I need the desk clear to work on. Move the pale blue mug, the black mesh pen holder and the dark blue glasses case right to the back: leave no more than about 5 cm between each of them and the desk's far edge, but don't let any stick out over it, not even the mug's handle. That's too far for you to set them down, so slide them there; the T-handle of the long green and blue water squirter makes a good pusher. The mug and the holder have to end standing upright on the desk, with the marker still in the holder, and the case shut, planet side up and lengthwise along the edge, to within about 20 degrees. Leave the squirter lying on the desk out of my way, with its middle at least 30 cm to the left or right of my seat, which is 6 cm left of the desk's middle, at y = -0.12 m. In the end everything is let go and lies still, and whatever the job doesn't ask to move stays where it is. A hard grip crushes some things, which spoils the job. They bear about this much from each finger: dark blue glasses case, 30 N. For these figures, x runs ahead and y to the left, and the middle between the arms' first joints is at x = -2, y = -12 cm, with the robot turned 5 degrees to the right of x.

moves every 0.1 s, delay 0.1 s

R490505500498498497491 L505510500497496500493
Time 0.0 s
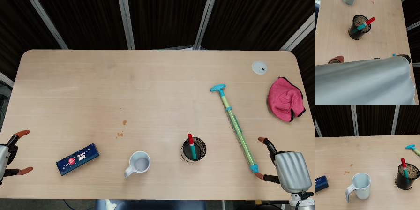C569 R584668272445573541504453588101e612601198 L400667275548578540498456590105e375597201

R479510501496496494491 L511520500493493500493
R466515502494494492481 L520529499489490497492
R460518502493494490486 L523533499488488497500
R455519502492493490479 L527535499488487497494
R454519502492493490485 L527535499488487496500
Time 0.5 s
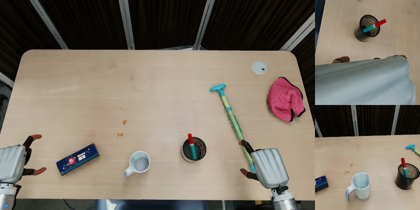C569 R567676273456585528487463592070e611603203 L406681275539586534481472594094e377605203

R455519502492493490479 L528535500488487496494
R455520502492493490486 L526536500488487497500
R458521502492493490494 L527537500488487496500
R458522501492494491500 L525538500488487497500
R466521501493495493500 L521532501490489498500
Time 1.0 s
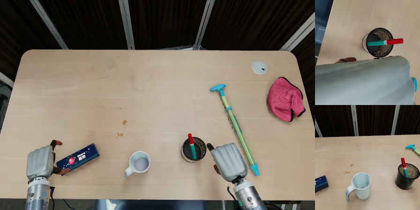C569 R547687274475596513469480593048e606609214 L417700274535591522459494591087e385622208

R473518500494496495500 L517528501492491498500
R487510501497498497500 L509516501496495498500
R494503500 L504505500
hold
hold
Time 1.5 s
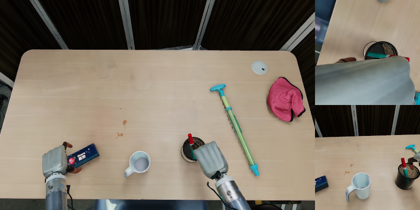C569 R540692274479597507464486592048e601615220 L421708275536591519451501587087e393632212

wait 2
R500510500 L500510500
R499521500 L500521500
R499526498 L501527499
R498526498 L501527499
R499515498499499499460 L501516499499500501460
R498505498499499500460 L501505499499500501460
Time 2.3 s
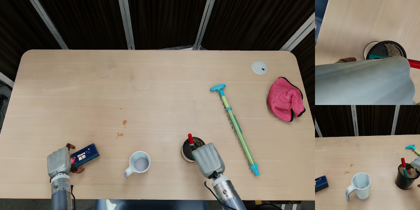C569 R540702274479598506464486592016e599620219 L421718275535592519451501587062e395635212

R499500499500500500486 L501500500500500500483
L500500500501500500492
L500500500500500500492
L500500500500500500492
R500500514500502500500 L508499511500501500490
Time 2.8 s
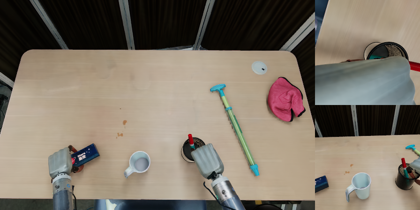C569 R540702274479598506464486592002e598620221 L421718275535592519451501587054e397636213

R501499528500504500500 L516499522500502500490
R501499540500505500500 L524499531501504499490
R501499545500506500500 L527499535501504499490
R500499547500507500500 L528499536500504500490
R500499546500507500500 L529499536500504500490
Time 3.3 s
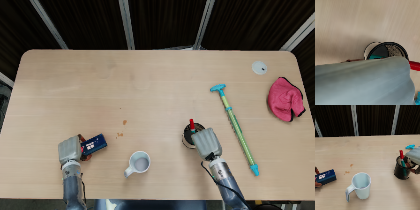C569 R541702293480598508474487596002e593620228 L431717289536592517456501590054e403636221

R500499546500506500500 L528500536500504499490
R500499546500506501500 L528500536500504499490
R499499546501506501500 L528499536501504500490
R499499546500506500500 L528499536501504500490e529494527
R498499545500506500500 L528500536500504500490e530492527
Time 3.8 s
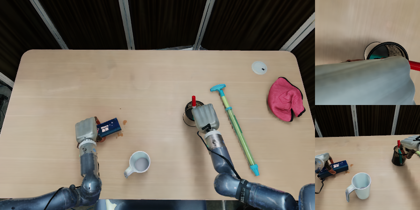C569 R542702317481598511485487598002e583620238 L444718307537592515461501592054e416636233

R498499545500506500500 L527499537500504500490
R498500545500506501500 L528499536500504500490
R498499546500506501500 L528500535500504500490
R498500540500505500500 L526500531500504500490
R496500535500504500500 L523500527500503500490
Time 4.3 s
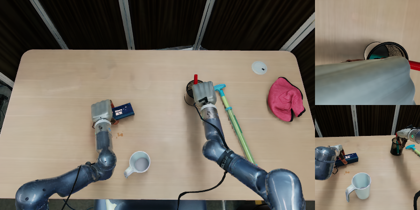C569 R543701340483598513496486599002e568621245 L457717325538592512467501595054e430633242

R496501519500502500538 L514500516500502500527
R495500505500500500538 L506500504500501499527
R498501499499500500525 L500501500500500499515
R500500500500500500506 L499500500500500500505e502497503
hold
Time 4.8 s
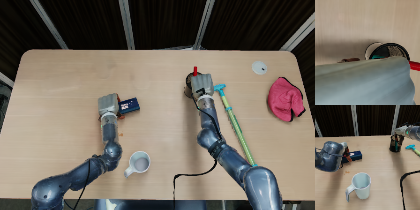C569 R541702345482598513498486599031e560623247 L460718329539591511469502595068e437632244

L499499501501500501505
hold
R501489500 L500490499
R500479500 L500479500
R502472503 L498473502
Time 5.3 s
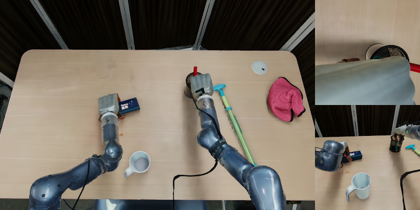C569 R541698344483598513497487599031e562621247 L461713329538592511470501595069e435630245

R503472502 L497473502
R501483501 L498484501
R501494501 L498495501
Le501495503
Le501495503
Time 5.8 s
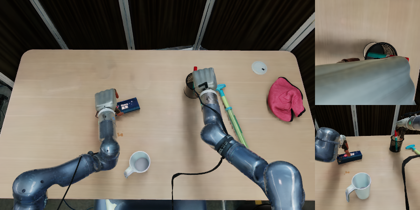C569 R542691345483598514498486599031e567614249 L460707329539591512469501595069e430626248

hold
hold
hold
hold
hold
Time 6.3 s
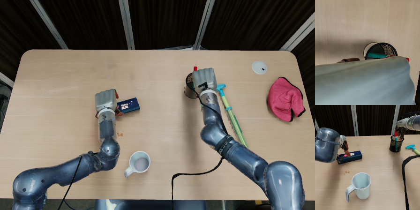C569 R541691345483598513498486599031e567614249 L460707329538592512469501595069e429625248

hold
R505501494500497498505 L501499492501507501500
R510503488501494495505 L502498485503513503500
R519504483502492492507 L501497480504517504500
R522504479502491491507 L502497479504518503500
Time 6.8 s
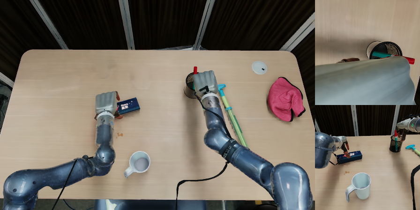C569 R545693339488598513488485598034e574614246 L462706323537593509487495599069e422624246

R524505477502490490508 L502497479504518503496
R523504477502489490507 L502497478505518504500
R523504476502489490508 L503497477505519504500
R524504476502489490506 L503498477504519504500
R524505476502489490507 L502497477504518504500
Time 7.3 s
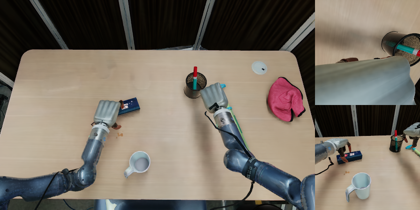C569 R555695327501599515468486594040e586612240 L463704313534594506517487598069e410622243

R524505476502489490507 L502496477504518504500
R523504475502489490508 L503496477504519505500
R523504475502489490507 L503496478505519505500
R523504475502489490508 L503496478505518504493
R523505475502489490506 L502496477504518504493
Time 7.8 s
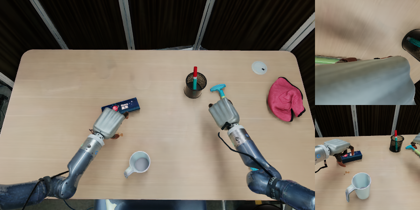C569 R566698314514597520449490585047e595610232 L466701302529596504549481585068e402617241

R522505476503489490508 L503496477504519505495
R522505477503489490507 L503496478505519505500
R522504477502489490508 L503495477505518504500
R522504477502489489506 L503494479505518504500
R522505477502489490507 L504493479505518505494
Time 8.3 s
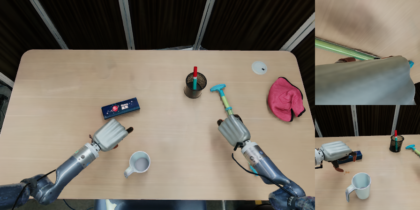C569 R576701302525593527432497573053e600608227 L468699290524597503575480563063e399611241

R521506477502489490506 L504493480505519505494
R521506478502489490505 L505493478505519504495
R520506478502489490500 L504493479506519504500
R519507479502489490500 L506493479505518504494
R518507480502489491500 L506493480505518504500
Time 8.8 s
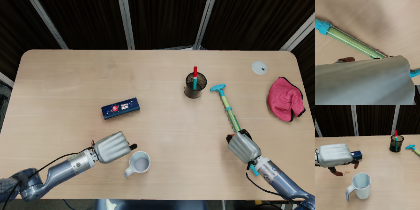C569 R586705290535587536419508558056e602609222 L471695280518598505593482533051e400604245

R516509480502489491500 L507493479505519504500
R515510480502489491500 L508493480505519504500
R512508483502490492500 L509495484504516503500
R510507487501492493500 L510497488504513503500
R505504494501496497500 L505499493502507502500
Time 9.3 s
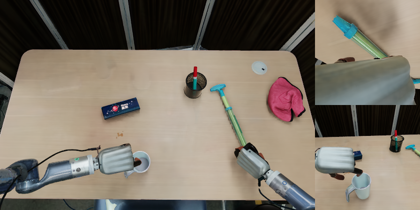C569 R594709281540580545412519544056e603613219 L475692271514599508599486504049e404599249

R501501498 L502500497
hold
hold
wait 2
R500510501 L500510499
R500520501 L500520499
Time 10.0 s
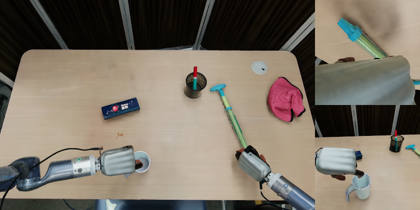C569 R594710281540579546412519543056e602616218 L475693270513599508599487501048e406600249

R498525499 L500526498
R498525498 L501525498
R498515499 L501515498500500499460
R498505499 L501505499500500499460
L501500500500500500484
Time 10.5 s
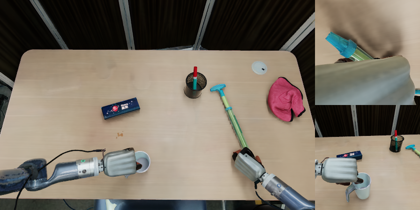C569 R594719281540579546412519543056e597627215 L475702270513599508599487502003e407608249

hold
hold
hold
R493501497500498500500 L504500515500494500500
R487500495500497500500 L509499529500488500500
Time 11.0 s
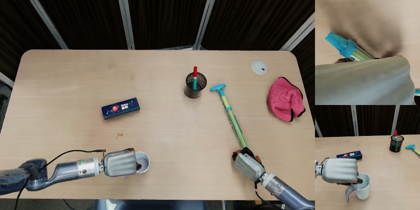C569 R593719280540579547412519543056e597626216 L476702272513599508599487504003e408608249

R483500493499496500500 L515499539500484500500
R483500493499496500500 L518499543500482499500
R483500492500495500496 L520499545499481499500
R483500492500494500500 L520500545499481499500
R482500493499494500500 L521500546499481499500
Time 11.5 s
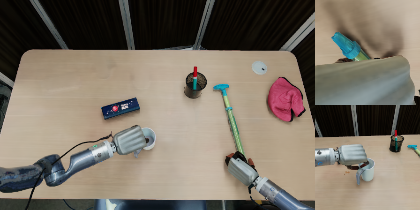C569 R585719277535579550408519535056e598624217 L483702295509599513592487536003e413612250

R481501493499493500500 L521501545499481499500
R482500494500493500493 L522500544499481499500e522519500
R481500494500493500493 L523501544499481499500e528519500
R479500494500493500494 L523501543498481499500
R482500497500494499500 L524501543499481499500
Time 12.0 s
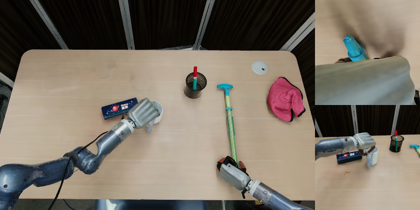C569 R574719273529579554404519523049e598623219 L492702323503599516572487568003e428620250

R484500497500494500500 L523501538499484498500
R485499498500494500500 L522501533499486498500
R491500499500497500500 L513501518499492500500
R496500500 L508501503
L503502498
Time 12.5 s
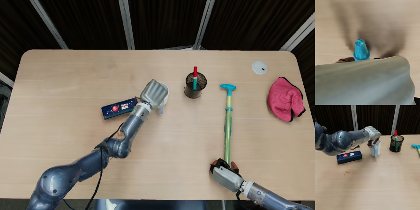C569 R569719272525579555403519517048e597622221 L498702334502599515560487579003e443623250

hold
hold
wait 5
R501500501 L501500496500504500500
R502500501500502500500 L501500493500508500500
R503500501500503500500 L499500491501512501500
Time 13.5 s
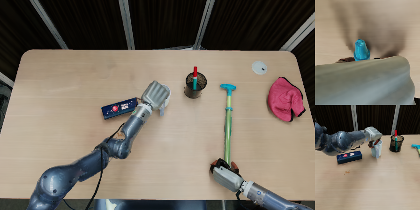C569 R569719273526579555404519518048e597622221 L500702331504599514566487574003e441623250

R504500500500503500500 L499499491501514501500
R505500500500504500500 L499500490501515501500
R504500499500504500500 L498500490502515502500
R504501499499503500500 L497499493502513503500
R504501500499503500500 L498499495502511502500
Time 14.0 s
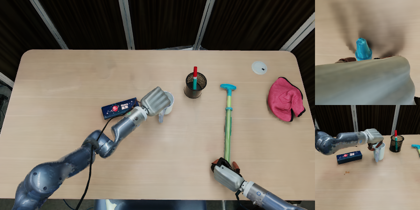C569 R571719273529579553405519524048e598621220 L501702326508599512581487557003e437620252

R503500500500502500460 L499499499502506501538
R501500499500501500460 L499499501502502501538
R501500499500500500479 L500500500500500500524
R500500500500500500479 L500500499499500500507
R500500500500500500479
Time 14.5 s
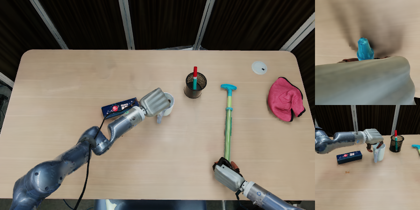C569 R571719273530579553405519525026e598621220 L501702326507599513583487554031e437619252

hold
hold
R497498498 L499487500
R494495497500502500490 L500474500
R492492497500503500490 L481476492499496497505
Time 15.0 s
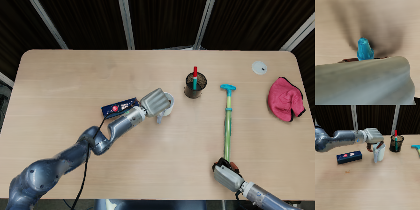C569 R570718272530579553405520525026e599620220 L501697325506599514584487553032e431617252

R491491496500504500490 L461487482498493496505
R488492493499504500490 L448495475495488493506
R486494491499504500490 L447492476495486492505
R486496489500503500490 L446493475494484491506e454491482
R486498487499503501490 L447492475495484491505e459491480
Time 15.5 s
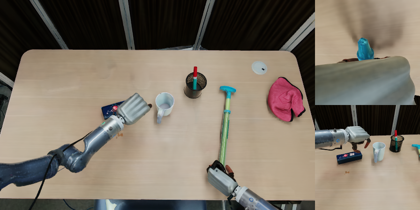C569 R563715268533579551407520530026e602616218 L478693314514598510571483569034e409611248

R486499485 L446493474495484492505
R486499485 L446493474495483492505
R487500483 L445493475495483492506
R486499482499499500490 L446493475495483492505
R486499482499497501490 L445492475495484492506
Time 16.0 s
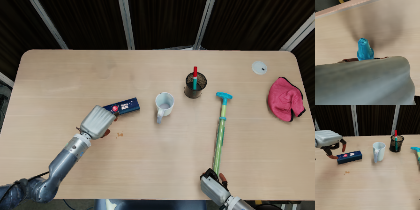C569 R556714259534580550407520531026e604617214 L452690300526596507545481587036e391606234

R487499482500496501490 L446492474495484492505
R486499482500494500490 L444492474496485494506
R483499483499493501490 L446491474496485494505
R484501487500493500490 L445491474496486494505
R484503490500493500490 L446490474496487495500
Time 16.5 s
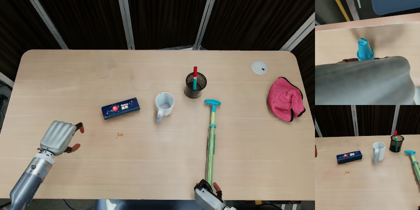C569 R549714251529580553404520521026e603618213 L426685287539592507518485597038e379599218

R483505493499493501490 L445490474497489497500
R485507496500494500490 L446490474498490497500
R487506498500495500490 L450491477498494499500
R488505498500495500490 L456492480499496500500
R493503500500497500490 L475495489
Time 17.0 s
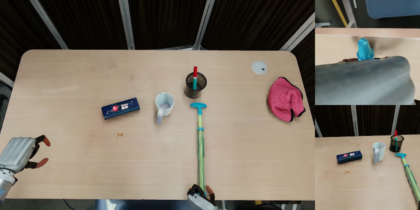C569 R543717249523580555403520512026e602620215 L403681275544589510503488599038e375588206

R497501499 L490499496
hold
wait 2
R496498505
R492496512
R494495518
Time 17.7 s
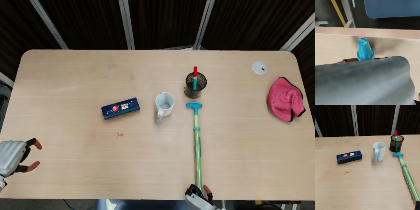C569 R540716252522581554403520511026e600619218 L400681273542590510502488599038e375586204

R498496520
R501497529
R502497538
R503496544
R502495544500500499490
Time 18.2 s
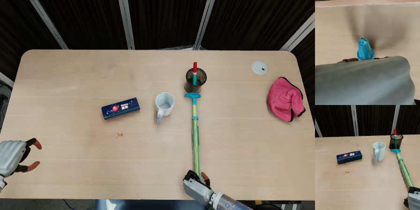C569 R540715265522581554403519511026e597617225 L400680273543590510502488599038e375586204

R501495545
R501495545
R501496542501499500490
R498495538
R498496529
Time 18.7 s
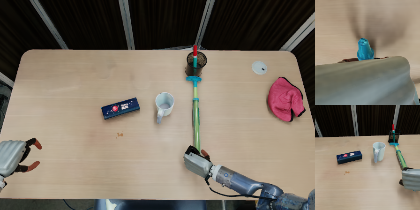C569 R541714287523582552403520512026e590614235 L400680274542590510502488599038e375586204

R498497521500499500490
R499499514
R499498512
R499499492
R500499476501498500490
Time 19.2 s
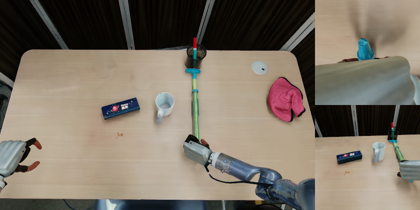C569 R540712292522582553403520510026e588614237 L400680274542590510502488599038e375586204

R508501461502497500490
R515501455504495500490
R515506449503495501490
R512509450504495501490
R507506449502494501490
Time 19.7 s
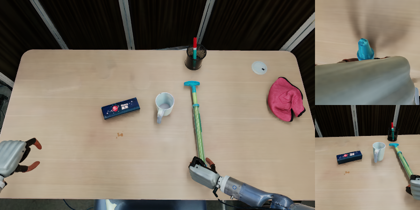C569 R546715269518578560402520503026e596615228 L400680274542590510502488599038e375586204

R504502447500494501490
R501499449500493500490
R499500448499493500490
R492500450499492501490
R488500450500492501490
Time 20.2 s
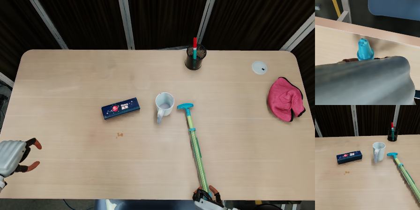C569 R546715243509578562403520490026e600618219 L400680274542590510502488599038e375586204

R481504463499492500490
R477508474497492500490
R485505489499495500490
R494501496
hold
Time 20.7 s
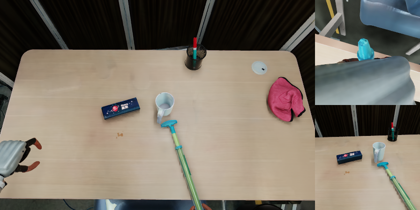C569 R539717231503579561404520480026e600620218 L400680274542590510502488599038e375586204

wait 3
R496497506
R493494513
R494494519
R495496520
R493495526499501500490
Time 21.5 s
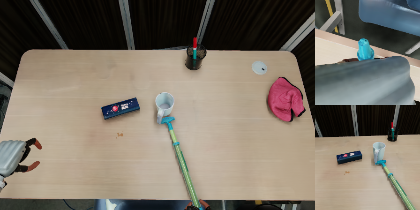C569 R537716237503579561404520479026e599618222 L400680274542590510502488599038e375586204

R491492533498501499490
R490490540498500499490
R489490542
R488489544499499499490
R489490544498500499490
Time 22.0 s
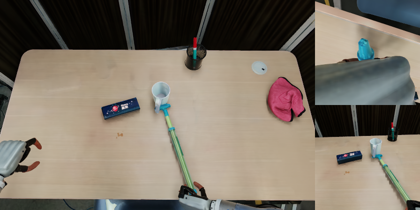C569 R531712254504583556404519479026e593612233 L400680274542590510502488599038e375586204

R489489544499500499490
R489489543499500498490
R488489543499499499490
R488489544499499499490
R487489542499499499490
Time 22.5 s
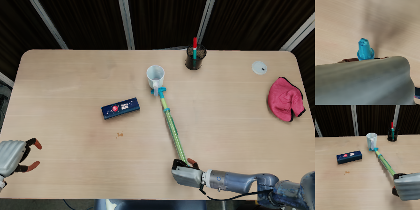C569 R525707276506585552404520479026e583605244 L400680274542590510502488599039e375586204

R486489541499499499490
R486490541499499499490
R485490540499498499490
R487491534499498500490
R489492529
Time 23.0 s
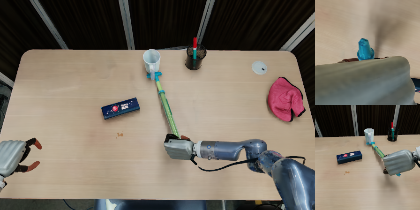C569 R519702296507587548405520478026e571604251 L400680274542590510502488599039e375586204

R492496519499499500490
R494497514
R496497510
R496497509
R506499490
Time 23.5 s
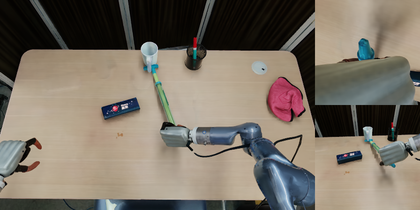C569 R517700304507588547405520477026e568605252 L400680274542590510502488599039e375586204

R516500471
R521498457499502499490
R519494455499504500490
R506491450499506501490
R498491448500508500490
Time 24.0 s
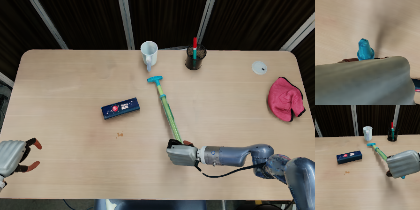C569 R523699282508587549405521478026e579598248 L400680274542590510502488599039e375586204

R489495446499509501490
R490500447499509500490
R490503457499507500490
R492503468498505501490
R491503473498504501490
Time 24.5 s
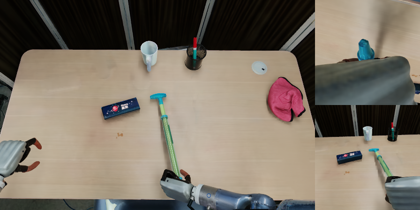C569 R517698258513586549403522488026e593602236 L400680274542590510502488599039e375586204

R490503472498503501490
R481504463499501501490
R473505454500499501490
R462509455497497502490
R457512464497494501490
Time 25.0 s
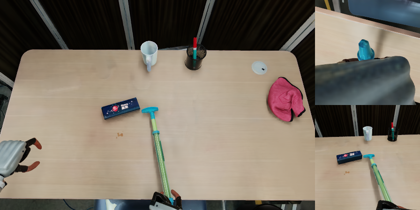C569 R506700239511585551404521485026e594615230 L400680274542590510502488599039e375586204

R457512479499493501490
R462514488500494501490
R479509496501497500490
R493503498
hold
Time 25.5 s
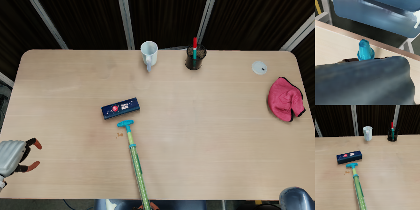C569 R491705233505585552405520476026e582625235 L400680274542590510502488599039e375586204

hold
hold
R498497507
R495493514500499500490
R494493519
R494496519
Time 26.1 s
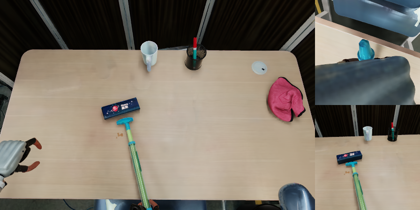C569 R489703238505586551405520475026e580623238 L400680274542590510502488599039e375586204

R491498525
R488498532500501500490
R483497538
R480497539500502500490
R476497538500504500490
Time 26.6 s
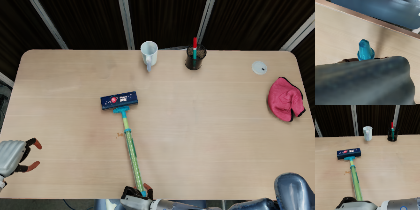C569 R483703253506586550405520477026e574619244 L400680274542590510502488599039e375586204

R473497536500504500490
R473497534500504500490
R473497535500505500490
R473497535500505500490
R474497536500505500490
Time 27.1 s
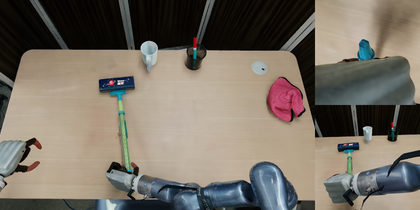C569 R470702271511586549403521486026e560617250 L400680274542590510502488599039e375586204

R475497536500504500490
R476497536500504500490
R479497537500504500490
R480497538500503501490
R485498535
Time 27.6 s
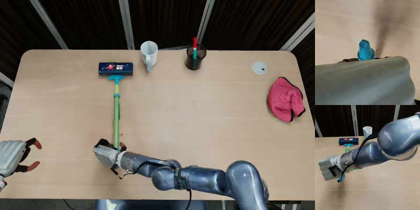C569 R459701291515586548402520494026e549619250 L400680274542590510502488599039e375586204

R489499530499502500490
R493500521e485512492
R494499514
R497500509
R498499508
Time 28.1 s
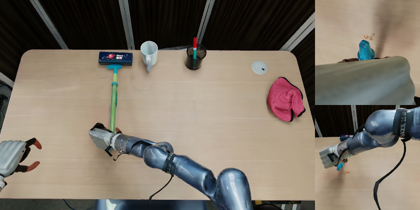C569 R456701302516587547402521495026e543625247 L400680274542590510502488599039e375586204

R500499490
R501499472
R505501464
R507500468503499499490
R505488481
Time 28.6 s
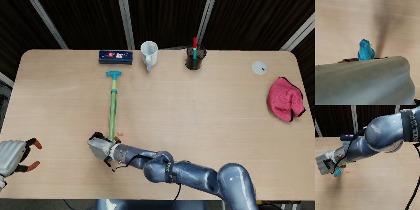C569 R456701288515587546402520495026e544617250 L400680274542590510502488599039e375586204

R503477492
R502480503
R501493503
hold
hold
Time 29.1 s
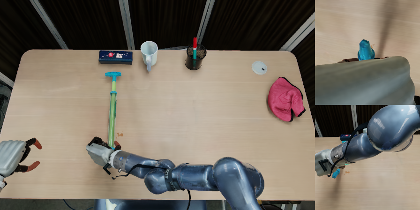C569 R457695286515587547402520495026e544607254 L400680274542590510502488599039e375586204

hold
R512501492502498500490
R523503483505497501490
R538511479505498501490
R545516480505499501490
R550517482504501500490e537513492
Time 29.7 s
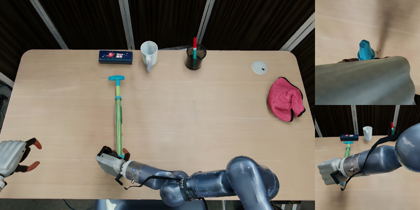C569 R470699278513584553402520492026e554610252 L400680274542590510502488599039e375586204

R551514482504502500490e536511490
R552511484504502501490
R554512484503503501490
R554511486503503500490
R554509486503503500490
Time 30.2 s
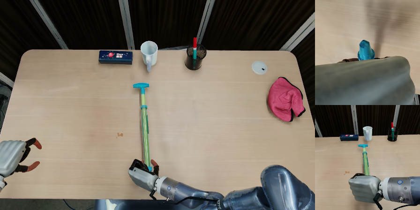C569 R496706269514581557402520497026e574616245 L400680274542590510502488599039e375586204

R554508488503503500490
R555508488503504500490
R555507490503504500490
R556507490502504500490
R556507491503503500490
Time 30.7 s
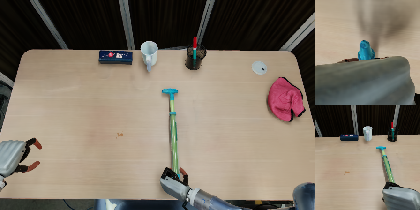C569 R527711263518578559402519505026e589617234 L400680274542590510502488599039e375586204

R556507492503503500490
R555508492502503500490
R554509492502503500490
R542507494
R530505495502501499490
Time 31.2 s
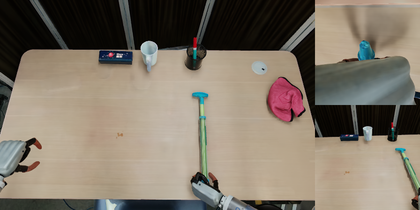C569 R551715260522577560402519510026e596618226 L400680274542590510502488599039e375586204

R522503497
R522505496500501500490
R520504497501501501490
R518503497
R515503497501501500490
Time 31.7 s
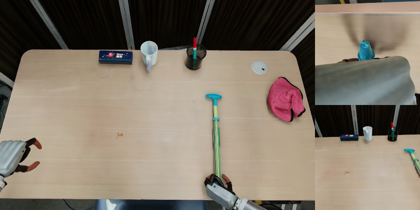C569 R562717259522576561403519512026e597621221 L400680274542590510502488599039e375586204

R513502498
R512502497
R513502498
R513503498500501500490
R513503498
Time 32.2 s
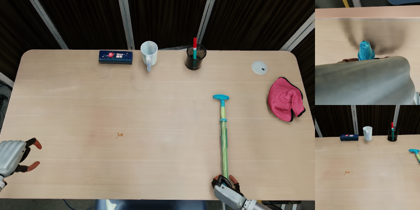C569 R569718259524575562403519514026e598624218 L400680274542590510502488599039e375586204

R513503497
R513503497500501500490
R507502497500501501530
R501501498500500501530
R499500499500500500522
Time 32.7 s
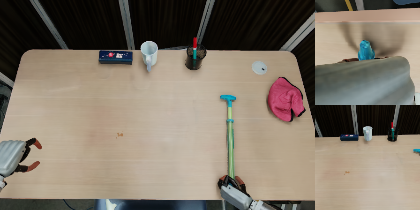C569 R574719258524575562403519515041e598626215 L400680274542590510502488599039e375586204

R500501499500500500506
hold
hold
hold
R500487499500500500514
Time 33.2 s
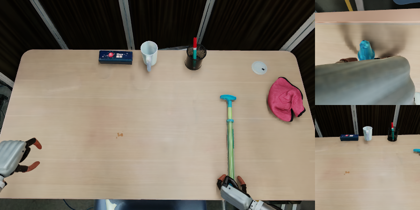C569 R574718258524575562403519515045e599622216 L400680274542590510502488599039e375586204

R501475498500500500514
R505461500500500500524
R506455499500500499520
R505459500500500499521
R505466500500500499515
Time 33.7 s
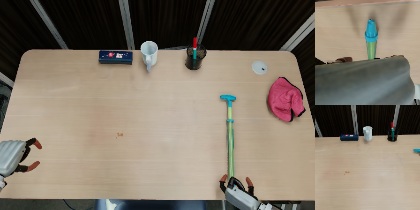C569 R575700257524575561403518515076e604609220 L400680274542590510502488599039e375586204

R503482500500500499509
R502494500
hold
R502500501
R502500501
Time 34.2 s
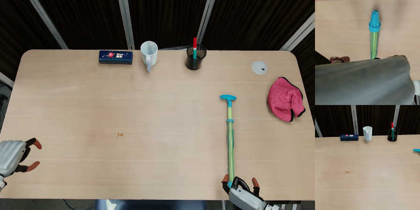C569 R575697256524575561403519515079e605603221 L400680274542590510502488599039e375586204

hold
hold
hold
hold
hold
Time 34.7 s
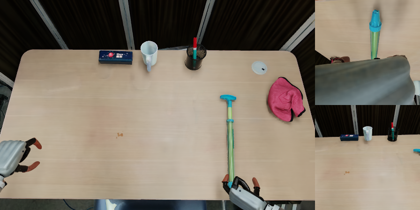C569 R575697257524575561403519515079e605603221 L400680274542590510502488599039e375586204

hold
hold
hold
hold
hold
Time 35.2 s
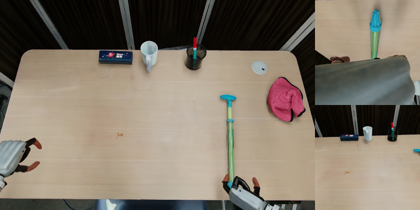C569 R575697257524575561403519515079e605603221 L400680274542590510502488599039e375586204

done
